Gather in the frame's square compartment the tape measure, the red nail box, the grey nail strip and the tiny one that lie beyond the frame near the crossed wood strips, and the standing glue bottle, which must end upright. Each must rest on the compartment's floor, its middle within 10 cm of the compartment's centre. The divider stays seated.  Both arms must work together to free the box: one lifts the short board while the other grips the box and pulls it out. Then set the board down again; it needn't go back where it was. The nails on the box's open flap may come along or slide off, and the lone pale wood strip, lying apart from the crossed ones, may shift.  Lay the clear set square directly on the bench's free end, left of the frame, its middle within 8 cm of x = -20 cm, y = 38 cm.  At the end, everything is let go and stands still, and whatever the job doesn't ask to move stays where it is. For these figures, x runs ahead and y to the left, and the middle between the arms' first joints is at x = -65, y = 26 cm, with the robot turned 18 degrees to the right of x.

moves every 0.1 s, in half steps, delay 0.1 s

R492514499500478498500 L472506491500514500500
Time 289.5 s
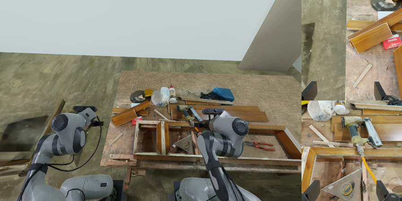C552 R591696353499587549600501500088e576650202 L413699355502588548600499498088e427651205

R484526499499456496500 L444510479500528500500
R473544497500434498500 L417514468500540498500
R471548497501420496500 L415514464500544500500
R471554495499414496500 L411514467500546500500
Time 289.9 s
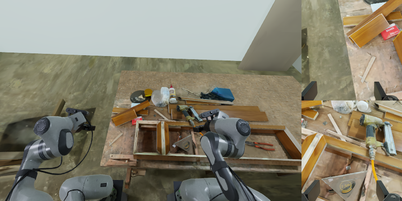C552 R587703352484587546593497538088e586651203 L401702350512588546597500475088e422652204

R473552497499416494500 L409514469498546500500
R475560498499416494500 L411514469498544500500
R475572496499416494500 L414512470498542500500
R479592497499432496500 L435508477500532500500
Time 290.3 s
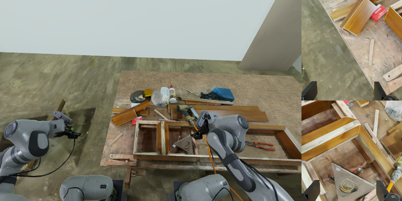C552 R580716350463589528550493586088e605648212 L382705343526588539583500445088e412652205

R484602501499448496500 L455506485498522500500
R490610502502464498500 L481502495498510500500
R490610504502476500500 L494502499
R492608503504478499500
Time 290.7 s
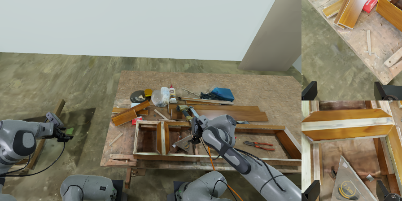C552 R577737350458590513516493598088e614642228 L374706340531588535575500434088e406651208

R492610501504478499500
R492606503502480498500
R492600503502482498500
R495570505502486500500
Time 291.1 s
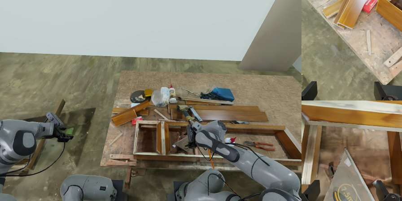C552 R575760349457590508500492600088e617637244 L374706340531588535575500434088e405651208

R497546505502492502500
R500516502
R502506502
hold
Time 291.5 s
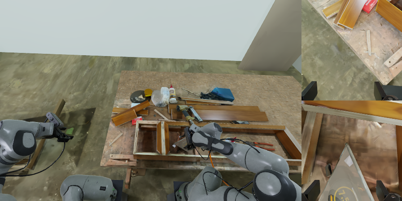C552 R574768349456590506495491599088e618635255 L375706340531588535575500434088e405651208

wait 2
R494518501
R486534500
R478548502
R476546502
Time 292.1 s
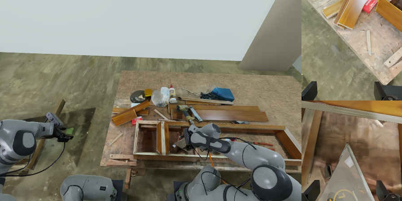C552 R572772349457590506495491599088e617635260 L375706340531588535575500434088e405651208

R484538503
R486530500500502500500
R494516501500502500460
R498508500500500498460
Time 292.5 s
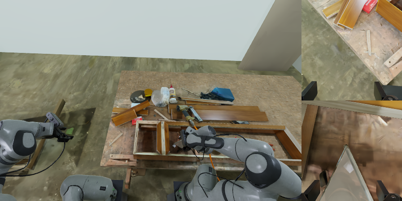C552 R569779349457590506496491599086e617635270 L375706340531588535575500434088e405651208

R502502500500500500460
R500500500500500500460
R500500500500500500460
R500500500500500500460
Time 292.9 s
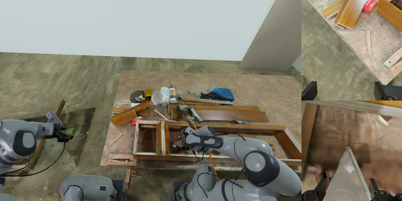C552 R569780349457590506496491600068e616634271 L375706340531588535575500434088e405651208

R496474501497500496460
R494448501494500491490
R489420498491500483490
R485410496488500478490
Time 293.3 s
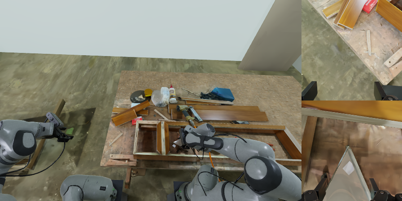C552 R568773350461592504495493600068e613633265 L375706340531588535575500434088e405651208

R475400496485500474490
R471398497485500472490
R447420497488498478490
R424440497491498483490
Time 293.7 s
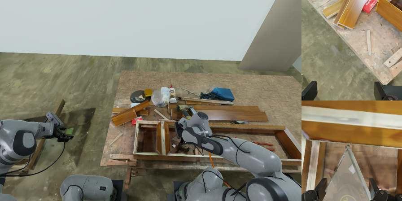C552 R561753350477597495494503600068e607630255 L375706340531588535575500434088e405651208

R390474497494498491490
R370492498497496496490
R358506498500494498490
R362504499500494500490
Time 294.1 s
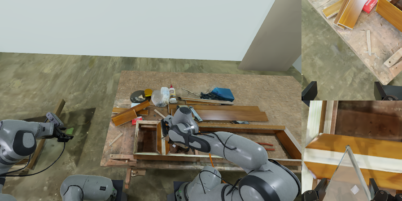C552 R537748348483598492491507599068e599627262 L375706340531588535575500434088e405651208

R362500501500496500490
R362500501500496500490
R360502500500494498490
R358502500500494498490
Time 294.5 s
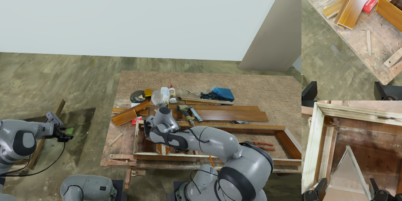C552 R507748348483598491486507599068e582625272 L375706340531588535575500434088e405651208

R360502502500496500490
R360504500498496500490
R362504499498494500490
R360504500500494498490
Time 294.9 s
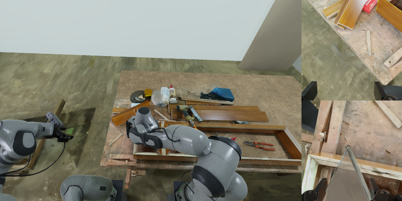C552 R477749347484598491482506598068e560627278 L375706340531588535575500434088e405651208

R360502500500494498490
R360504500498494498490
R376522501498490500490
R395540502498486500490
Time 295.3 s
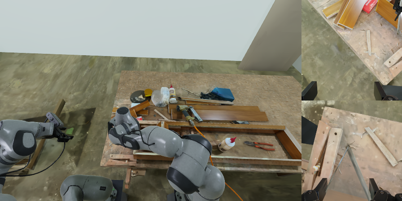C552 R447751347485598490476506597068e539636282 L375706340531588535575500434088e405651208

R435574501498478500490
R458594501498472498490
R486608502500472498490
R490604504500472502490
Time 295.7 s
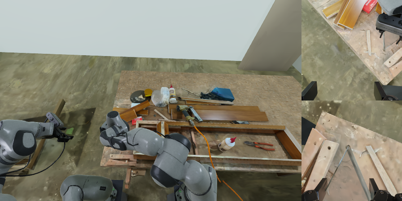C552 R435768347488598487459507591068e525647287 L375706340531588535575500434088e405651208

R498572500498480502490
R498544502498488500490
R496512501
R497502496
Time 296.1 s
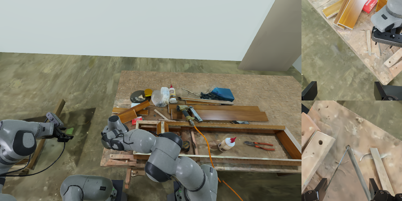C552 R435782347489598485447507585068e520654292 L375706340531588535575500434088e405651208

hold
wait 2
R502516500500498500490
R502534500
R500548500502496500490
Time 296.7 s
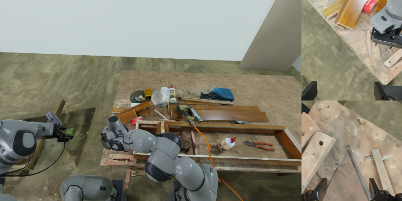C552 R435784347489598485446507584068e519655292 L375706340531588535575500434088e405651208

R498544500
R496526501500496500490
R498516502
R498510502500500500514
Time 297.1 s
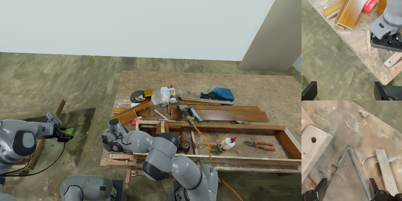C552 R435791347490598485444507583068e517659294 L375706340531588535575500434088e405651208

R500506498500500500513
R498502498500500500513
R500500500500500500506
hold
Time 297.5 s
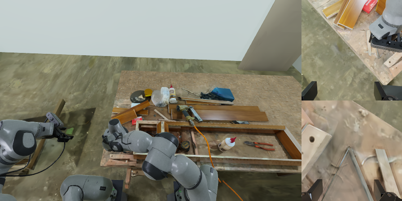C552 R435792346490598485444507583081e517659294 L375706340531588535575500434088e405651208

hold
R503476504500502500500
R506450509498504500500
R524420532491516497500
R540412554487528496500
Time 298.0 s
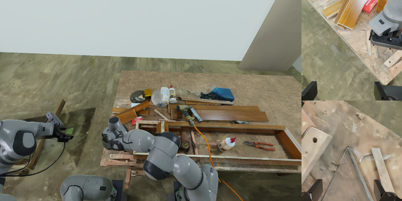C552 R435785348490598484447508585081e519657295 L375706340531588535575500434088e405651208

R550410579483536497500
R550408581479540497500
R558426591476548500500
R562446601472556503500
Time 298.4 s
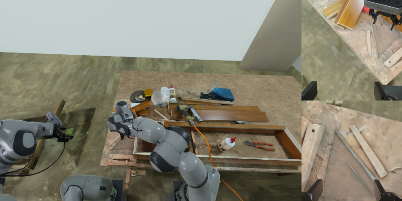C552 R446766365486596475474521594081e528652301 L375706340531588535575500434088e405651208

R568480610471562507500
R564494615469564509500
R564502615470564513493
R562498615472564517493
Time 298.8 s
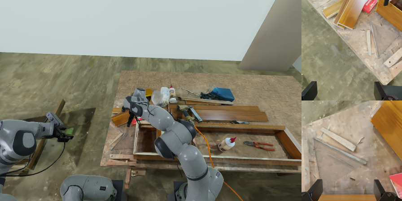C552 R462761389466588466519541589080e536656314 L375706340531588535575500434088e405651208

R562496615477564522482
R562498613480564524487
R553500598483556521481
R541502584487546518490
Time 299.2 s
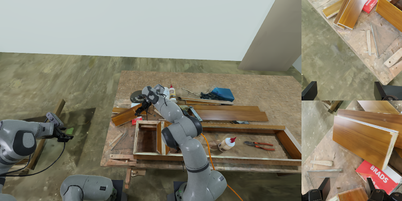C552 R477760414439575475549561563060e546662325 L375706340531588535575500434088e405651208

R520506555492532512488
R512514534495520509500
R488542510499508504500
R474566500
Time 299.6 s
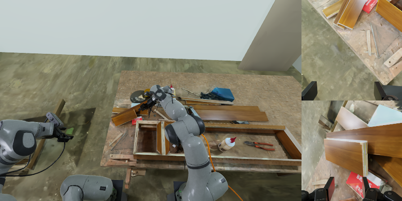C552 R482763424429568485555568548047e550665329 L375706340531588535575500434088e405651208

R467566498
R474544500
R488510502
hold
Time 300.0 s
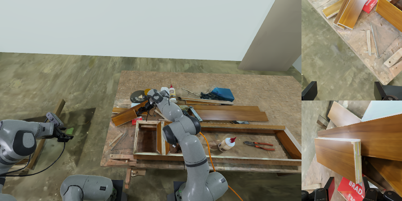C552 R477774423429568485555568548047e548671331 L375706340531588535575500434088e405651208

hold
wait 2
R489514498
R479528496502502498500
R469540495503502495500
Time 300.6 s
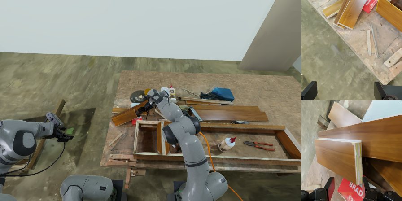C552 R476775423428568486555568548047e548672331 L375706340531588535575500434088e405651208

R467536496506500497500
R471530497504500497500
R478532500
R478530500504500497500
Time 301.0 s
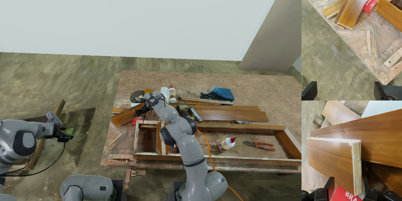C552 R470783422430570488557565549047e544675331 L375706340531588535575500434088e405651208

R478526500
R486512498502502500460
R496504501500502500460
R502500502500500500460
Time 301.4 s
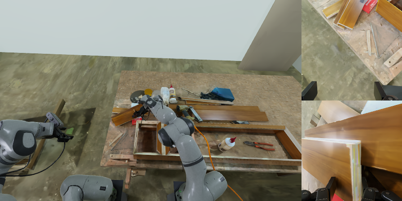C552 R466787421431571489558564550041e542678332 L375706340531588535575500434088e405651208

R502502502500500498461
R502502502500500498461
R502504502500500498461
R502504502
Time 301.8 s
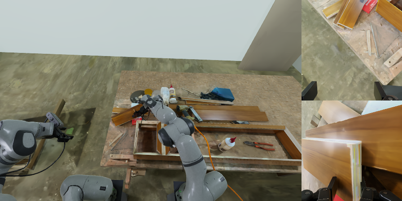C552 R466786421431571489558564550039e542678332 L375706340531588535575500434088e405651208

R502504502
R502504502
R502504502
R500482498493494509490 L521514519500506502500
R497460496487486520490 L545528537499514504500
R493438497483482529490 L578548566497522507500
R492434499481482532468 L591556580497528507500
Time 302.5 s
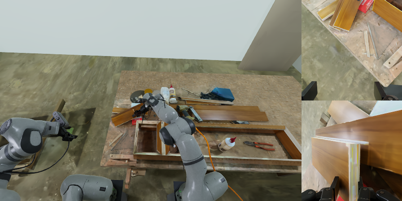C552 R466781421426564480549572549029e545681334 L381710345532589532570501428088e403649211

R485438494481482530473 L598560585497528507500
R485436496479484530477 L591560582497526507500
R490436500476498528480 L591558580497528507500
R492436503472510527483 L593558581497528507500
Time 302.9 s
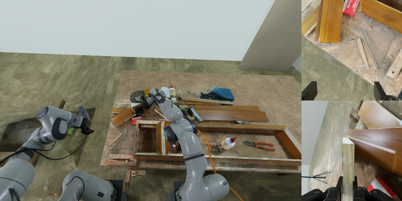C552 R464769420417543464527587541016e553692340 L402723361532592523553503415088e395639229

R495448517475524522484 L594556583495528507500
R495452529479532518484 L592558584495528507500
R501464555484542511484 L592558586497528507500
R501468565487544506490 L592558586497528507500
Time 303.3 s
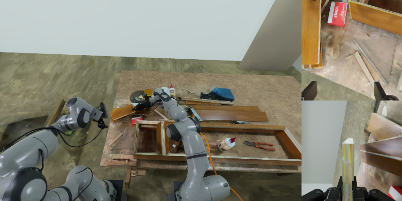C552 R464762426407526476522596520015e557690341 L422736378531594513533502405088e398630257

R501474575489546504490 L594558583497528505500
R500474573489546506490 L592556584497526507500
R499478539495526505490 L554532554499516504500
R498478537497524505490 L551528548499514504500
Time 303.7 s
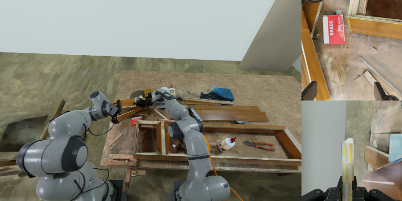C552 R466759441403524505525597504015e559683339 L441748393527596505514501401088e421626285

R499480527497516505490 L527514528497510496500
R502480544495526505490 L558536553498516502500
R498478537493524505490 L582546563499514504500
R498482537496522503490 L588550572498506502500
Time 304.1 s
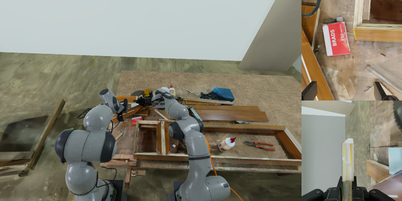C552 R467758449405524519524597496015e558681339 L452755402526597502504501400088e444632295

R493482509499508504490 L563556550
R497486505 L546558531
R498488500 L533578513
R496486499 L532590509
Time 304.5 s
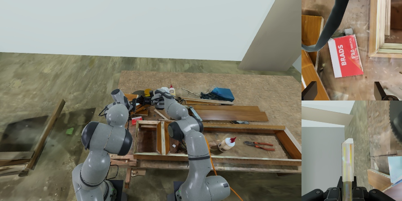C552 R467757452406524526523597493015e558680338 L464768410525597500502499400088e458643307

R496486499 L525572504
R496486499 L515544507
R498490500 L509510507
R498494500 L505500503
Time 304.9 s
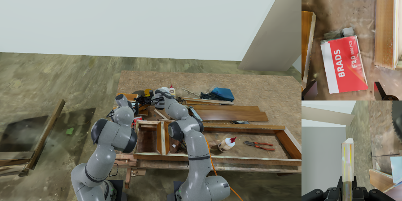C552 R466756452406523526522597493015e558680338 L468782411525597500502500400088e462650312

L504498501
L504498501
L504498501
L504498501
L504498501
hold
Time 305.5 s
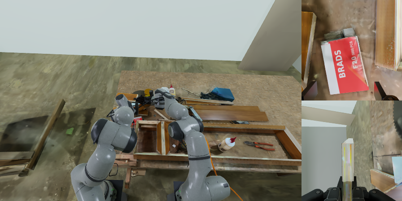C552 R466755452406522526521597494015e558680338 L468782411525597500502500400088e462650313

hold
hold
L504514501
L508530501
L511544502
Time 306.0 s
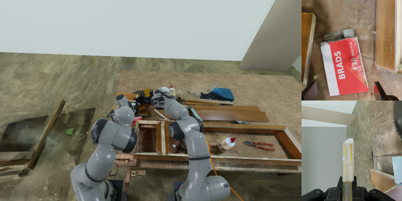C552 R466755452406522526521597494015e558680338 L469783411525597500502500400088e463651313

L509544505
L507532505
L507526503
L505514503500500498460
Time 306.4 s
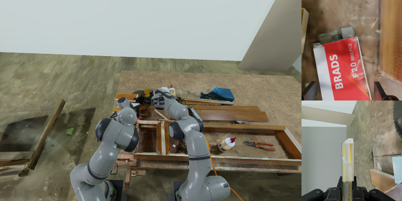C552 R466755452406522526521597494015e558680338 L471791411525597500502500400088e464655316

L501508504500500498460
L498502502500500500460
L500504498500500500460
L500506498500500500460
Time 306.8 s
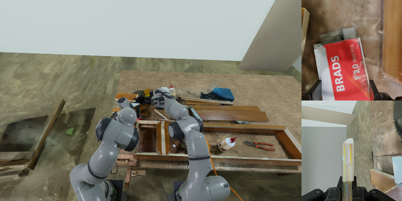C552 R466755452406522526521597494015e558680338 L471792411526597501503500400073e464656317

L500506498500500500460
L500506498500500500460
L500506498
L500506498
L500506498
L484486499
L467464498
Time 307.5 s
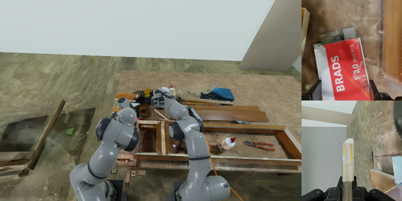C552 R466755452406522526521597494015e558680338 L471792411526597501503500400073e464655316

L455440500
L459430499498502498460
L471420499498500500460
L481410497498500502460
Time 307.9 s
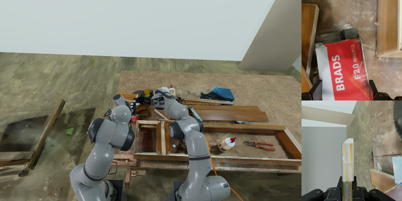C552 R466755452406522526521597494015e558680338 L462780412526597501503500400072e458648313

L498390488
L504384479
L518400454498502498490
L531420432500506498490
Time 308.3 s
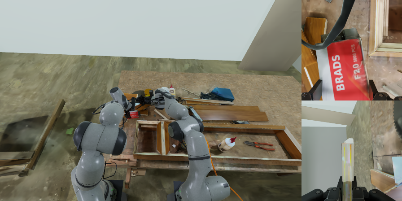C552 R466755452406522526521597494015e558680338 L463758409526597501502500400072e449637303

L545456405500510498490
L553476394501512496490
L555488383499514494490
L557486383501514494490
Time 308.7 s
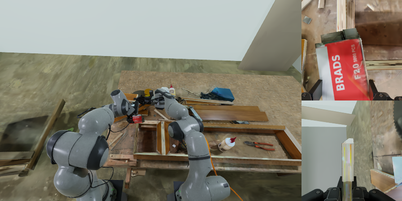C552 R466755452406522526521597494015e558680338 L473749389529596498494499400072e434628288

L559486382501514494490
L559490384501514494490
L553494394499514496490
L549492406501512496490
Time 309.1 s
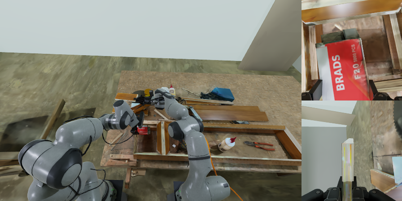C552 R466755452406522526521597494015e558680338 L486748364533594493483499402072e417625277

L534492437501508496490
L521494460
L506496489
L504496497
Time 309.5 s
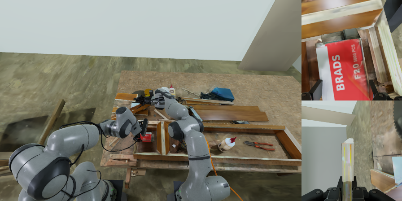C552 R466755452406522526521597494015e558680338 L492747351535593492478500403072e410625272

L498496502
L498496502
L498496502
L498496502
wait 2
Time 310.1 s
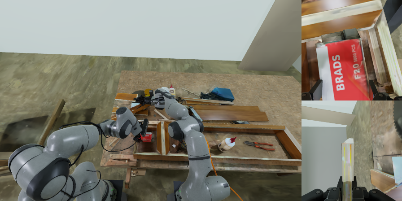C552 R466755452406522526521597494015e558680338 L492747351535593492478500402072e411625272

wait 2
R501506471506490497490 L500530502
R502510443510478496490 L501562504
R507514413513468496490 L501592506500498502490
R510514407517464495490 L503594508502496502490
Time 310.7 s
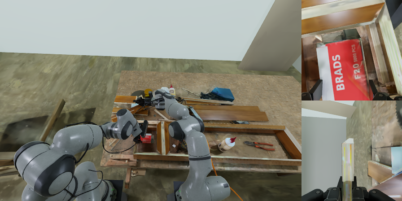C552 R466757444404523516523597501015e559678338 L492755351534594492478499402071e416625276

R507518399515462495490 L509590507502496500490
R505518400515464495490 L512590508502496500490
R508518407517464495490 L528574507
R509518413517466493490 L539556505
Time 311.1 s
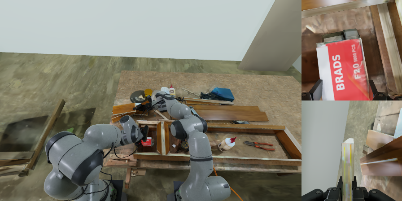C552 R467761424404525493524595520015e561675337 L493774351533594493481499402071e438627283

R506530440518470489490 L551538501
R503544459522474484490 L551536499
R503552481517488483490 L551534501
R505552493514500485490 L549534500
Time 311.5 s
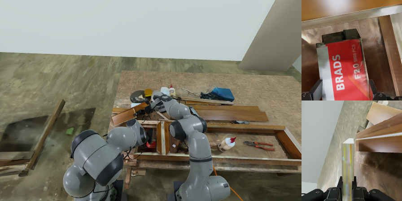C552 R468768412409536478526589539015e559673336 L504782351533594493481500402071e455632285

R508552499510510486490 L529532501
R510558500507514485490 L515530504
R508564501509514482483 L501526506
R508560499507514483481 L501524506
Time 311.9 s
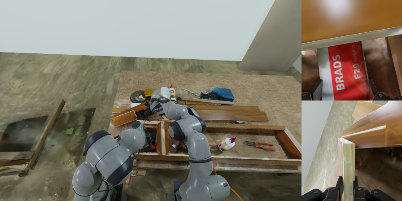C552 R469777412412544485535584542019e557672335 L510788350533594493481500402071e463637286

R510552500506512485480 L500516502500498500514
R510544500506510487479 L498508502500498500513
R508528501505506493516 L498500502502500500513
R506516501503504495515 L494500503502500500507
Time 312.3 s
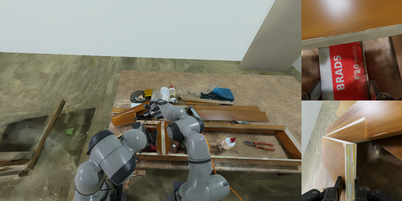C552 R469785412414551493544579542022e555671334 L511791350534594493481499402081e466638287

R504508499501502496515 L492504501
R500502498500500498507 L492506501
L496504501
R504502499
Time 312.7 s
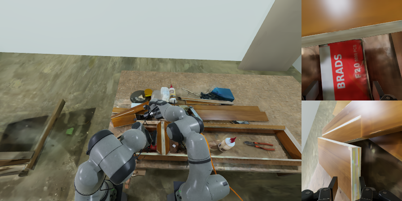C552 R470787412415552494546578542037e554671334 L510791351534594493481500402084e465638287

hold
hold
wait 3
R521484503 L490470502
R541468503 L478442504
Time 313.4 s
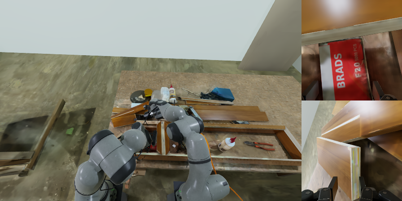C552 R471787412415553494546578542037e555670333 L510790351534594494481500402084e463637287

R553448503501494494500 L454412504
R551444503500490486500 L433408501
R546446510502480465500 L415404500498498502500
R549448516504470453500 L407400500
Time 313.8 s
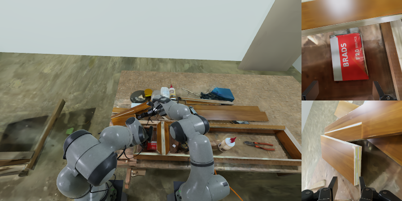C552 R482777414421561491551573546037e557663330 L500774353534594494482501402084e443629283

R574468532509466444500 L393404502498494502500
R602494541512464441500 L383408502498490500500e329502424
R620514546518466442500 L377418503498484502500
R610510548521466446500 L382432500498482502500
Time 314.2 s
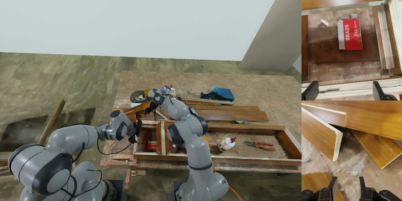C552 R500771421456588482561544566037e552661327 L478754354535594496489500401084e409626271

R583526536526468451500 L379442503499480504500
R566546527527470455500 L375442503500476502500
R539570516523476468500 L373442504500476502500
R526570510518482477500 L374444501498476502500
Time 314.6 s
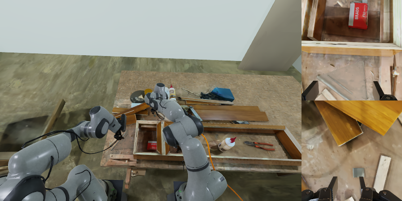C552 R516777428492600494553509585037e547663326 L452740356535594502506500400084e395631251

R517556507510492490500 L375446503498476502500
R507544503 L373446506498478502500
R498522500 L385452504498480500500
R498508502 L397456504498482500500
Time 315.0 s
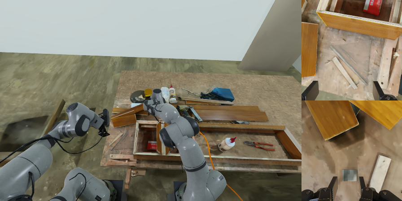C552 R519788429500600500548500588037e543666326 L426728358534594508524500403084e394635236

L431472502498486502500
L453482498498492502500
L481494497
L491500497
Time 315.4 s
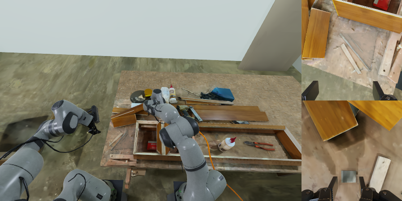C552 R519788429500600501548499588037e543666326 L413722359533594511532500405084e395636233

L499504496
L497502496
hold
hold
hold
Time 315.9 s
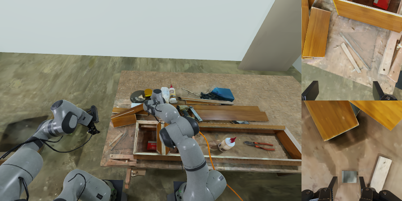C552 R519788429500600500548500588037e543666326 L413723359532594511532500405084e395636233

hold
hold
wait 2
R498512502
R498522502500502500500
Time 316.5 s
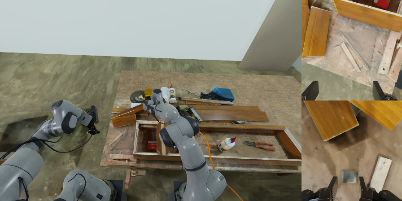C552 R519789429500600500548500588037e543667326 L412723358532594511532500405084e395637233

R500524502
R500516502
R498506500
R498506502
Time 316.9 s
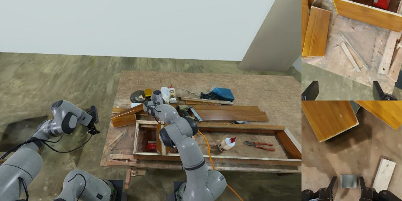C552 R519793429500600500549500587037e543669328 L412723358532594511532500405084e395637233

R500508502
R500506502
R500508500500500500462
R500508500500500500462
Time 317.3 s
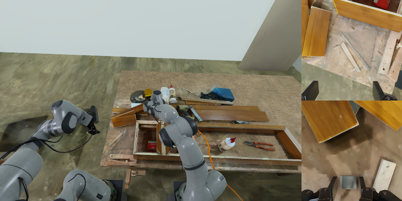C552 R519793429500600500549500587035e543669328 L412723358532594511532500405084e395637233

R500508498500500498467
R502508498500500498474
R502508498500500498474
R502508498500502500474
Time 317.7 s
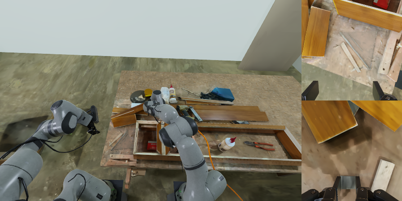C552 R519793429500600500549500587026e543669328 L412723358532594511532500405084e395637233

R502508498
R502508498
R501508496
R501508496
R499476492
R498446488
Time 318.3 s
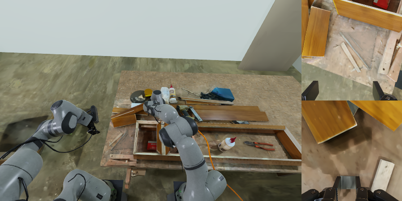C552 R519793429500600500549500587025e543668327 L412723358532594511532500405084e395637233

R489398469500498498490
R486376452
R482374442
R484380444500498498490
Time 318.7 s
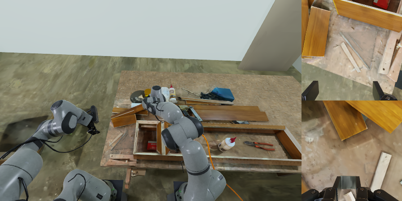C552 R515771423499600500548500588025e545656319 L412723358532594511532500405084e395637233

R484408442500496498490
R481430436500494498490
R469472412502488498490
R459492391502484500490
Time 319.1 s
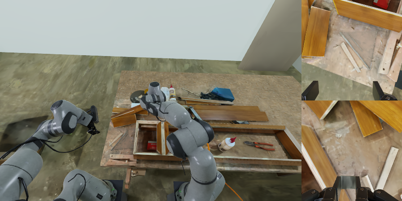C552 R511753410500600499544501590025e549642307 L412723358532594511532500405084e395637233

R456506386502482500490
R463510393502482500490
R472540420502480500490
R477570435502478500490
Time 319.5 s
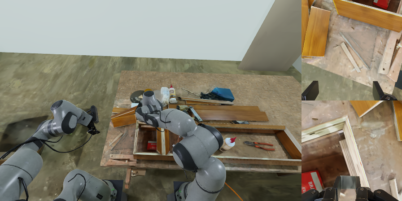C552 R501754388500600499530501595025e552635296 L412723358532594511532500405084e395637233

R484598452502476500490
R483602458502474500490
R483598458500476502490
R481594459500476502490
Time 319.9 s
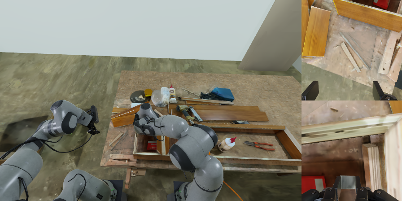C552 R497774376501600499512500599025e548637297 L412723358532594511532500405084e395637233

R490578475500484502490
R494564489
R500540500
R500526500
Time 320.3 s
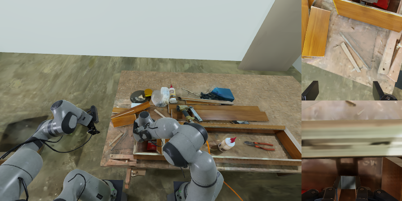C552 R495790372500600499503501600025e542642302 L412723358532594511532500405084e395637233

R498512500502498500514
R498504500502500500508
R500500500500500500508
hold
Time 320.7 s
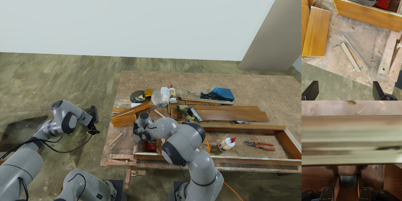C552 R495792372500600500502500600033e541644303 L412723358532594511532500405084e395637233

hold
hold
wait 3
R505468507
R509434517
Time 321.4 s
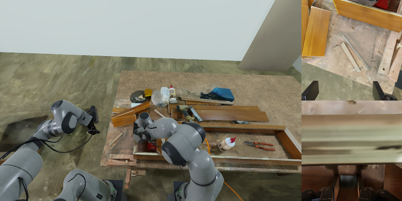C552 R495791372500600500502500600033e542643302 L412723358532594511532500405084e395637233

R519388527
R524372530500498498500
R530382546500496498500
R536398559
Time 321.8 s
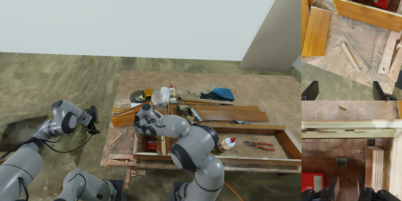C552 R499769378500600500501500600033e550636297 L412723358532594511532500405084e395637233

R551438587500494500500
R560462603500492500500
R564492615500492498500
R561502619498492498500
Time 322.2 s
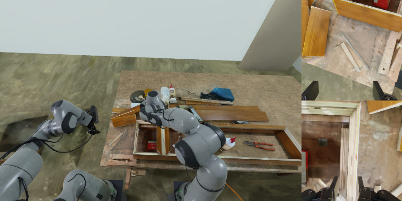C552 R510756397500600500497499600033e555636300 L412723358532594511532500405084e395637233

R561504619498492500500
R565500621498492500500
R565502617500492500495
R559508616500490500495
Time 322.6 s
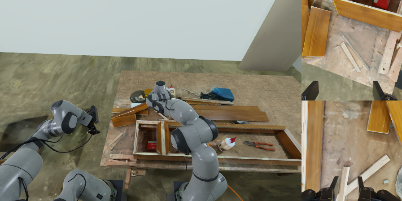C552 R525756422500600500491500600032e555646314 L412723358532594511532500405084e395637233

R550538601500486500500
R543562586498482500500
R529588562498476500500
R521596549500474500500
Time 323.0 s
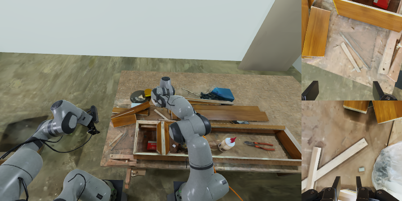C552 R536766441500600500479500598028e557662329 L412723358532594511532500405084e395637233

R514590534500480500500
R511582529502486498500
R505556515502492498500
R499540508
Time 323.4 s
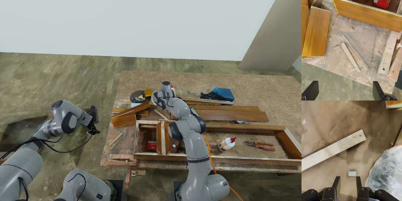C552 R539785447500600499466501594028e558676337 L412723358532594511532500405084e395637233

R498516500
R500504502
hold
hold
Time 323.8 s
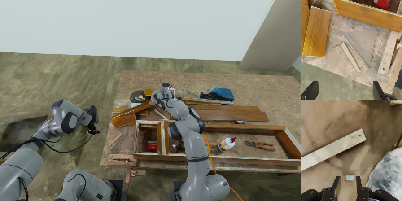C552 R539788448500600500465500594028e558679338 L412723358532594511532500405084e395637233

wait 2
R500512500500504500500
R500524500500508500500
R500526502
R499518504
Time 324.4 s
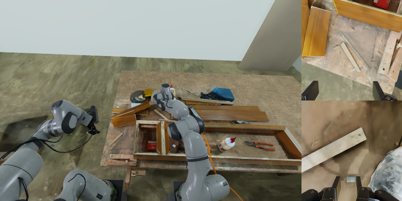C552 R539791448501600500468501595028e558680338 L412723358532594511532500405084e395637233

R498508502
R498508500
R498508500500500502472
R498506502500500502472
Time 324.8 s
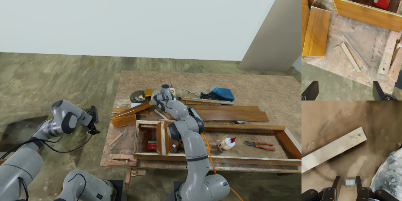C552 R539793448500600500468500595026e558681338 L412723358532594511532500405084e395637233

R500506500500500500476
R500506500500500500484
R500506500500500500485
R500506500500500500485
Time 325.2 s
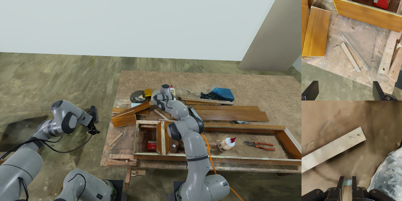C552 R539793448500600500469500595015e558680338 L412723358532594511532500405084e395637233

R498506500
R500506500
R500506500
R500506500
R497478496
R495450493
R484408466
R476390443
R470386430
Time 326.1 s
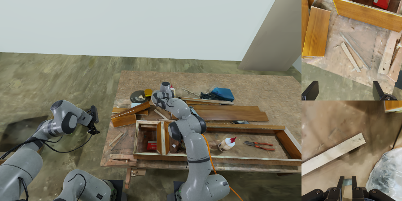C552 R537780444499600500468500595015e558671334 L412723358532594511532500405084e395637233

R472388434
R472402430500504498490
R469412424
R457450404500506500490
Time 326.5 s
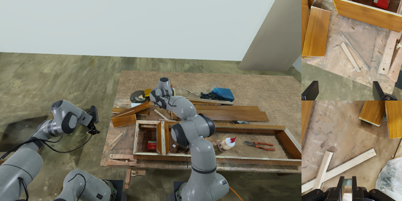C552 R530757430500600500470500595015e557651321 L412723358532594511532500405084e395637233

R451478391500510500490
R447500381500512500490
R443500380502512500490
R448510385502512500490
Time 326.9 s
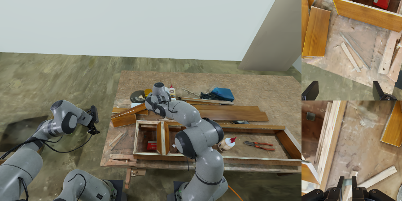C552 R518752407500600499477501597015e557639306 L412723358532594511532500405084e395637233

R453524392502514500490
R463558415500516500490
R470578434502516500490
R474590446502516500490
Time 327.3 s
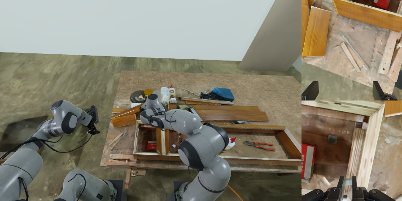C552 R508760386500600499487501599015e557634297 L412723358532594511532500405084e395637233

R473592448502516500490
R473586450500516500490
R478584455502516500490
R487570474502510500490
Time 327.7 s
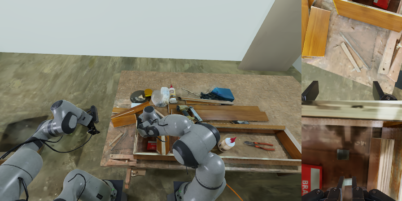C552 R503780375500600499499501600015e551637300 L412723358532594511532500405084e395637233

R494558489
R500536502
R499526504
R498510502500502500514
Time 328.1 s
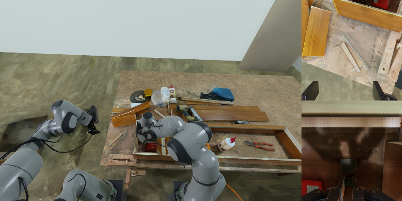C552 R502791372500600500502500600015e547642304 L412723358532594511532500405084e395637233

R500504502500502500509
R500498502500500500509
hold
hold
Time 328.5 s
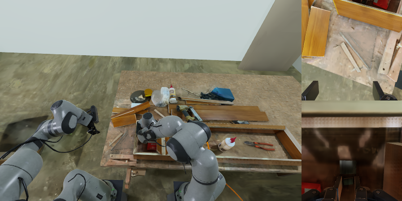C552 R501792372500600500502500600023e547642304 L412723358532594511532500405084e395637233

hold
R500464502
R500428500
R502380498500498500500
R505364495
R522384496498496502500
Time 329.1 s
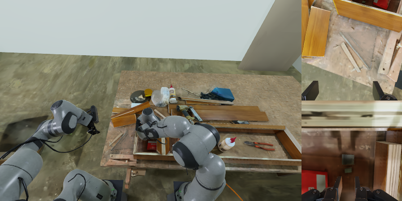C552 R501774373500600500501500600023e553635297 L412723358532594511532500405084e395637233

R538410497498494502500
R577454497498492502500
R605476494498490502500
R628494480499488504511
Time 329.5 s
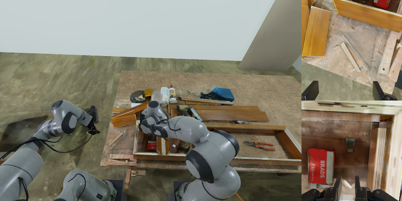C552 R513757372499600500496500600023e563628285 L412723358532594511532500405084e395637233

R631498471501488504511
R625502448501490504533
R621500437501490504525
R620508431501486504540
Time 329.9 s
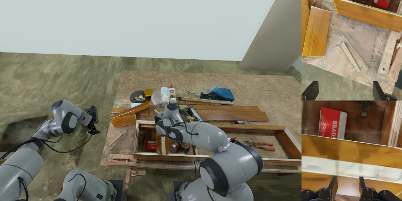C552 R540757365497600498488501599042e574624273 L412723358532594511532500405084e395637233

R619514435501484504538
R607536447501478506531
R596550459499474508521
R582564470499472508511
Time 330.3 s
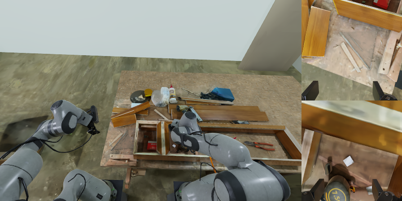C552 R564762352494600497473501596081e583624261 L412723358532594511532500405084e395637233

R576566479499468508500
R551552487499476506500
R531534493499486504500
R506510499500494502500
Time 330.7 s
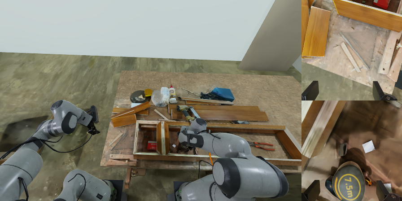C552 R579773347490599494455500590088e584624267 L412723358532594511532500405084e395637233

hold
hold
hold
R496520501
R494540499
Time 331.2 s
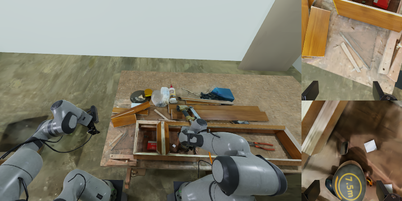C552 R579774347489599494454500589088e583624270 L412723358532594511532500405084e395637233

R496556499
R496554501
R496542501
R496534503
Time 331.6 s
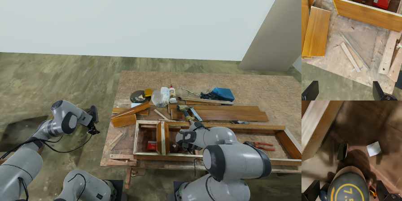C552 R578785346489599494454500589088e579626281 L412723358532594511532500405084e395637233

R498518502500498500460
R498506502500498500460
R500500502500500500460
R500500500500500500460
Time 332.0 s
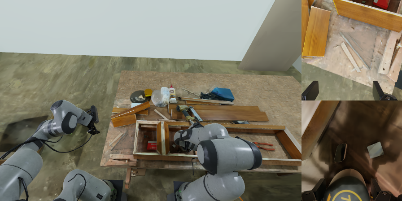C552 R578788346489599494454500589068e575627286 L412723358532594511532500405084e395637233

R500500500500500500460
R500500500500500500460
R498468500500500500460
R496438501
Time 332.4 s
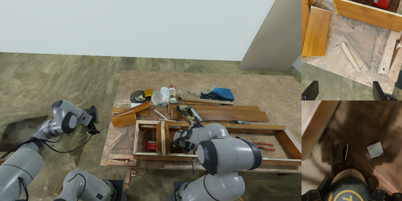C552 R578787346490599494453500589063e577627283 L412723358532594511532500405084e395637233

R477396506
R461380509
R446372515
R444372518
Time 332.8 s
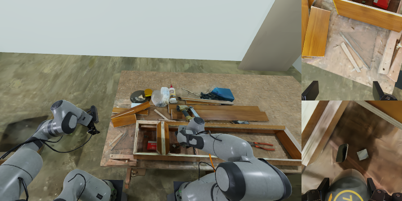C552 R571766348489599495453499588063e586624263 L412723358532594511532500405084e395637233

R445378520
R439380523500502498490
R419408536
R407434550500504498490
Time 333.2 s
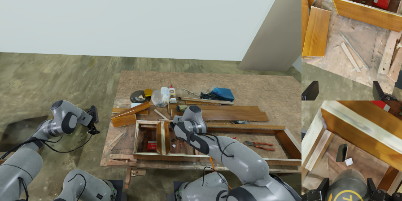C552 R558741353489599496454499589063e589625251 L412723358532594511532500405084e395637233

R392476565497504496490
R385494573499504496490
R376500544501506496490
R373496514501506496490
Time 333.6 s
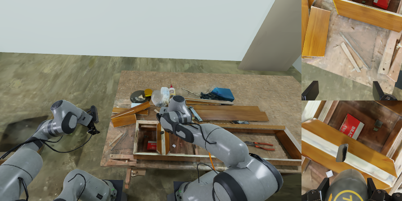C552 R535736365492600496457500590063e580624264 L412723358532594511532500405084e395637233

R380510500503508495490
R389530513503512493490
R405550528503512491490
R410550532505510491490
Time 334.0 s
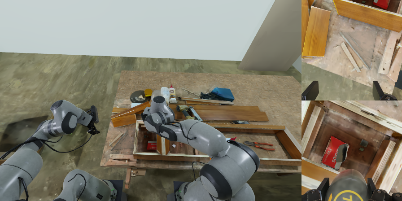C552 R510741367496600498463501593063e570625275 L412723358532594511532500405084e395637233

R438532527505508493490
R462520517501506496490
R487504508
R495496505
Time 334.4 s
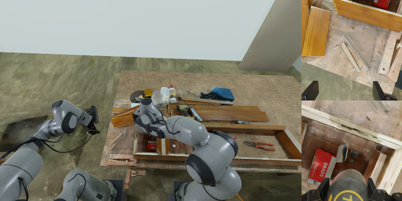C552 R498748371500600499467500595063e561628285 L412723358532594511532500405084e395637233

R500496498
R500496498
R500496498
R500496500
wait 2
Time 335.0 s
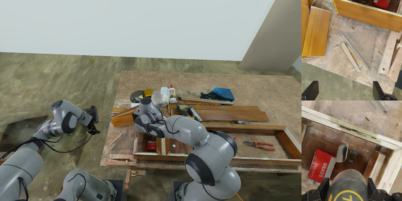C552 R498748371500600499468500595063e560628285 L412723358532594511532500405084e395637233

hold
R500528500
R500556498
R498584500
R496588501502498500490
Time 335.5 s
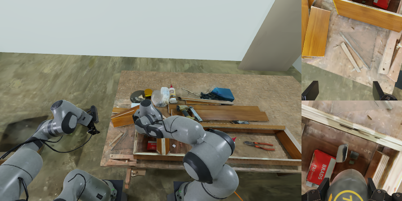C552 R498755371500600499468501595063e558630288 L412723358532594511532500405084e395637233

R496584501
R498584500
R511574502
R521562503
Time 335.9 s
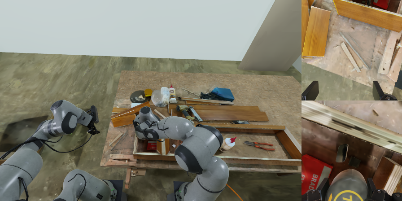C552 R498773370501600499467501594063e553634295 L412723358532594511532500405084e395637233

R535538502
R540528499
R540522499
R536522500
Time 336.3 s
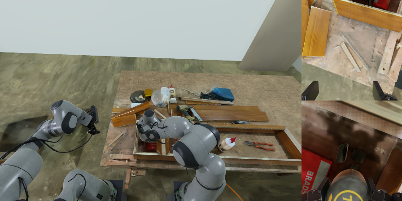C552 R505782370501600499467501594063e552636299 L412723358532594511532500405084e395637233

R518522501
R506522501
R496516501500498502514
R498506502500498502508
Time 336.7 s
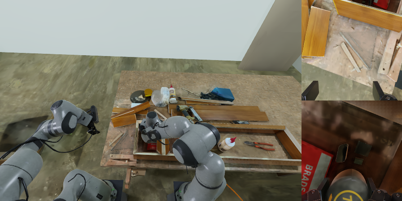C552 R509786370501600499467501594063e552637300 L412723358532594511532500405084e395637233

R500500502500500502508
hold
R501504496
R500504498
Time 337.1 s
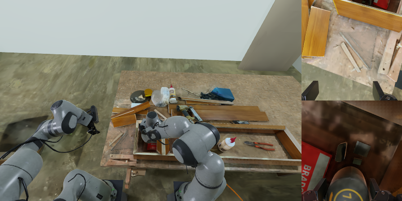C552 R509786370500600500466500594070e552637301 L412723358532594511532500405084e395637233

hold
hold
hold
hold
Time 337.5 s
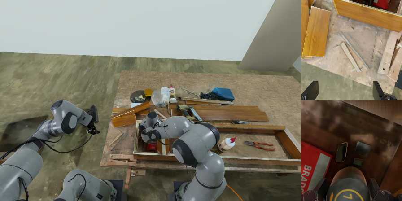C552 R509786370500600500466500594070e553637300 L412723358532594511532500405084e395637233

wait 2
R500470500
R500440500
R502400498
R503388495500504498500
R503370495500506498500
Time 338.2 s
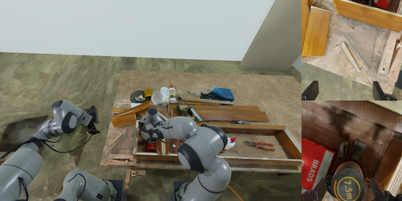C552 R509772371499600500467499594070e558632293 L412723358532594511532500405084e395637233

R503356495500506498500
R513352496498510498500
R523364494498516498500
R549402492498526498500
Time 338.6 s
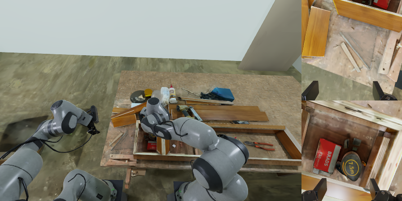C552 R510742370499600500474499596070e567626278 L412723358532594511532500405084e395637233

R571428488500534498500
R612464481500548500500
R636486477500558500500
R652500474500560498500
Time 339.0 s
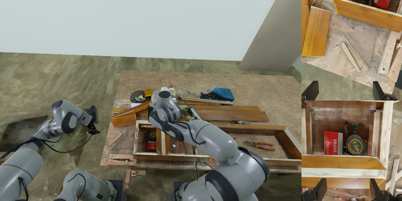C552 R528729368499600500505500600070e576624266 L412723358532594511532500405084e395637233

R646500477500562498500
R644498477500562498500
R648498477500562500500
R648500477500562500500
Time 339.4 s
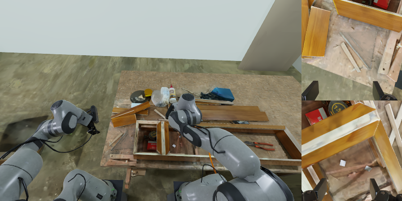C552 R560729364499600500551501586070e582624253 L412723358532594511532500405084e395637233

R646500475500562498500
R644500475500562498500
R644498477500562498500
R648500477500562500500
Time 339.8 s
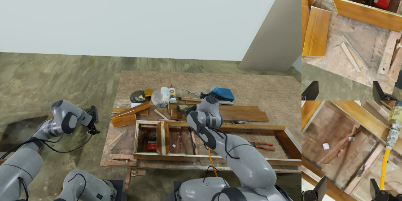C552 R591729359499600500585500552070e583626246 L412723358532594511532500405084e395637233

R646500477500562498500
R643502481498554498500
R639502482498546498500
R627506486498532500500
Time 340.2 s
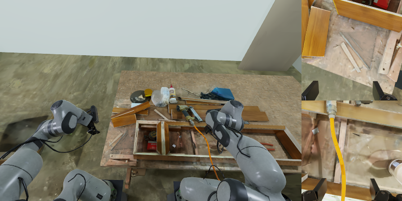C552 R623729354500600500599500511070e582625248 L412723358532594511532500405084e395637233

R619506484500518500500
R611508487500508500500
R613510487
R609510487
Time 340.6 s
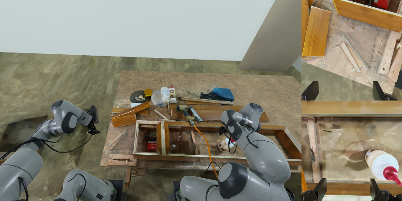C552 R648730351500600500600500498070e585624257 L412723358532594511532500405084e395637233

R605510488
R576506491
R550504495
R518500499
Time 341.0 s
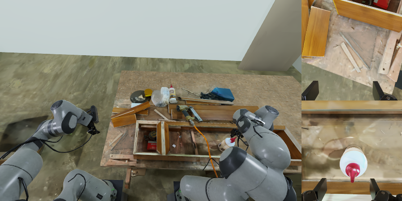C552 R668732348500600500600500498070e589625267 L412723358532594511532500405084e395637233

R506500499
hold
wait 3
R498524498
R498550498
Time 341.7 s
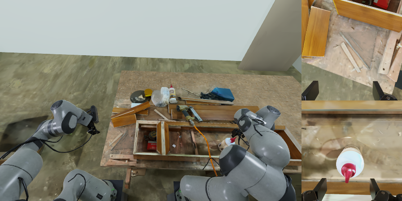C552 R669733348500600500600500498070e590625269 L412723358532594511532500405084e395637233

R500572500
R500572502
R500554502
R502542502
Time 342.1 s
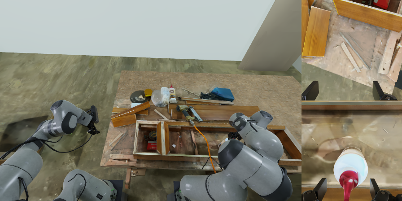C552 R668746348500600500600500498070e591626275 L412723358532594511532500405084e395637233

R502520502500500500460
R500508502500500500460
R500498502500500500460
R500500500500500500460
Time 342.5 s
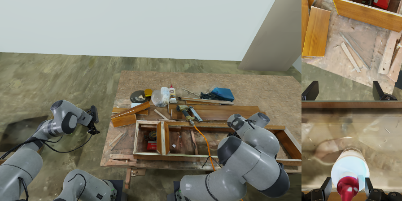C552 R668751348500600500600500498051e592626278 L412723358532594511532500405084e395637233

R500500498500500500460
R500500498500500500464
R500500498500500500466
R500500500500500500466
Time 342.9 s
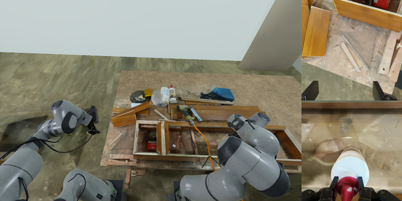C552 R669750348500600500600500498034e592626277 L412723358532594511532500405084e395637233

R500468500500500500466
R498436500
R472404501
R447398499
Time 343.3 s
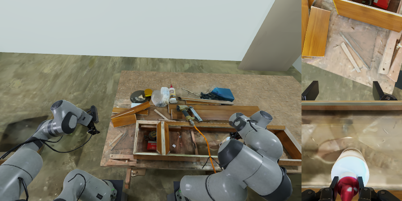C552 R668743348500600500600500498034e591626272 L412723358532594511532500405084e395637233

R419400502
R411396501
R407392500
R407392500
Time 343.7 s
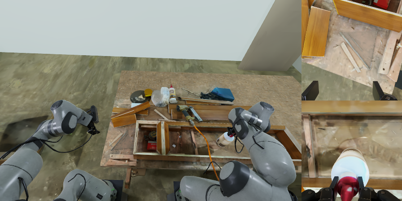C552 R651721348499600500600501498034e585625254 L412723358532594511532500405084e395637233

R407396502
R405396502
R391412503
R381426502
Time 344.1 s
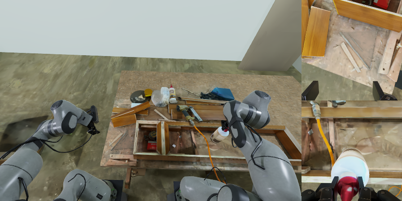C552 R630700349499600500600501498034e580627241 L412723358532594511532500405084e395637233

R368456502
R365472503
R363490503
R363496503
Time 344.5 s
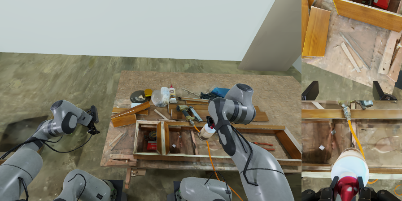C552 R601692349499600500600501498034e578629233 L412723358532594511532500405084e395637233

R363496503
R363494503
R361494504
R361494504
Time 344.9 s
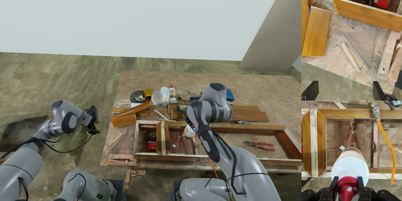C552 R572692349500600500600500498034e576630231 L412723358532594511532500405084e395637233

R361496508
R362498510
R370508508
R375516507
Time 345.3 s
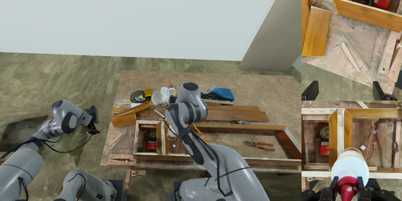C552 R542693350500600500600500498034e574629235 L412723358532594511532500405084e395637233

R386526508
R388530509
R390534509
R390534507
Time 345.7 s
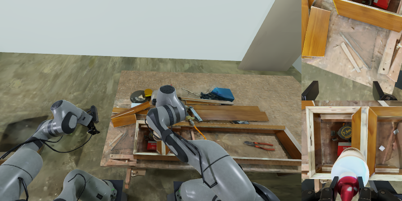C552 R518700350500600500600500498034e571626244 L412723358532594511532500405084e395637233

R392534507
R396534508
R426522509
R452512506
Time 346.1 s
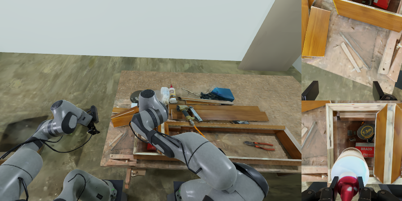C552 R496708351500600499600500498034e568625254 L412723358532594511532500405084e395637233

R483498505
R490496504
R499496504
R499496504
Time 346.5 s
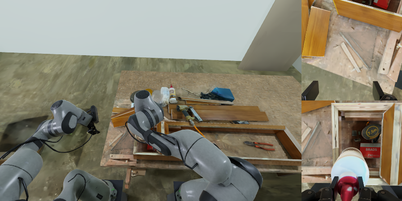C552 R492709351500600500600500498034e566624258 L412723358532594511532500405084e395637233

R498496502
R496496503
R498496502
hold
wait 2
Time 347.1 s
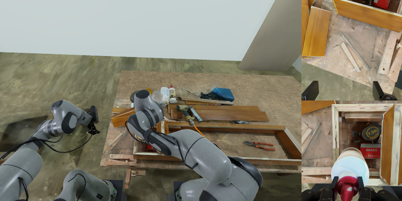C552 R492709351500600500600500498034e566624258 L412723358532594511532500405084e395637233

R498530500
R496560499
R494590501
R492592501
R492588501
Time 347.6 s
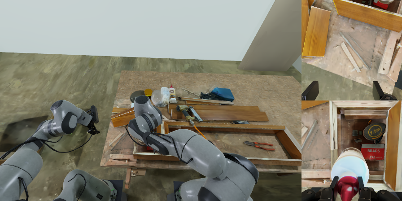C552 R491722351500600499600500498034e565624262 L412723358532594511532500405084e395637233

R490588502
R492580501
R494572501
R498556500
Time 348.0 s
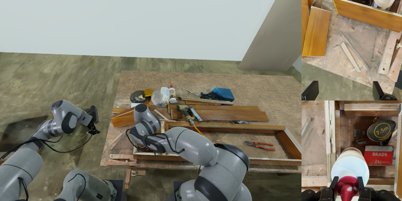C552 R490740351500600499600500498034e564625270 L412723358532594511532500405084e395637233

R498546500
R500532500
R500524500
R500512500502500500522
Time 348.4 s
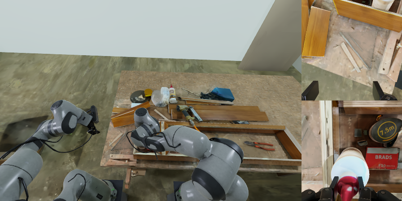C552 R489749351500600500600500498034e563626276 L412723358532594511532500405084e395637233

R500506500500500500522
R500500498500500500522
R502502498500500500514
R503504495
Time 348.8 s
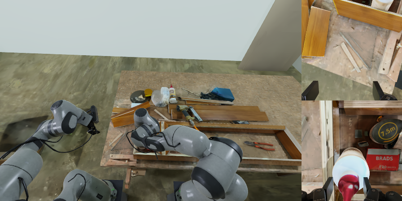C552 R489750352500600500600500498053e562626276 L412723358532594511532500405084e395637233

R503504495
R502502498
hold
R500464498
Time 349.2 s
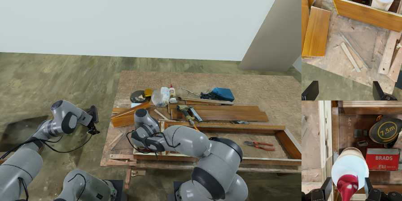C552 R489750351500600500600500498055e563626275 L412723358532594511532500405084e395637233

R500426498
R502386498
R501376496
R502380500
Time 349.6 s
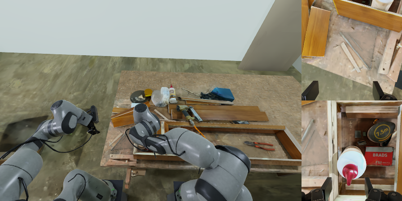C552 R489733351500600501600501498055e564625267 L412723358532594511532500405084e395637233

R502384500
R502416498
R502446498
R502484500
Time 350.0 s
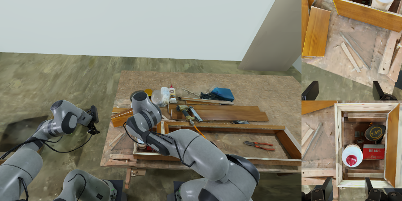C552 R489711351500600501600500498055e566624260 L412723358532594511532500405084e395637233

R502496502
hold
hold
hold
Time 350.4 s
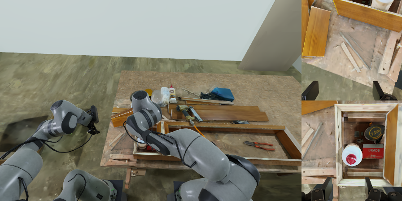C552 R489710351500600500600500498055e566624260 L412723358532594511532500405084e395637233

hold
hold
hold
hold
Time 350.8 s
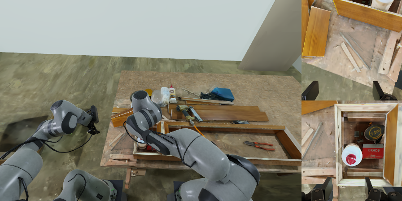C552 R489710351500600500600500498055e566624260 L412723358532594511532500405084e395637233

hold
hold
hold
hold
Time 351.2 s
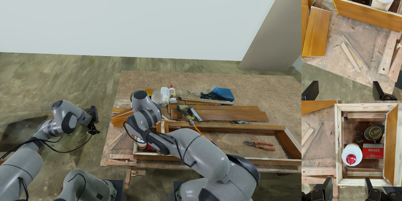C552 R489710351500600500600500498055e566624260 L412723358532594511532500405084e395637233

hold
hold
hold
hold
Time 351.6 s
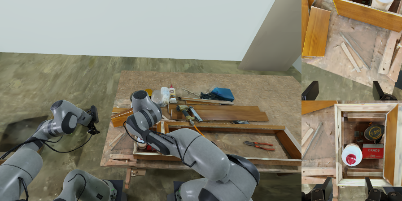C552 R489710351500600500600500498055e566624260 L412723358532594511532500405084e395637233

done
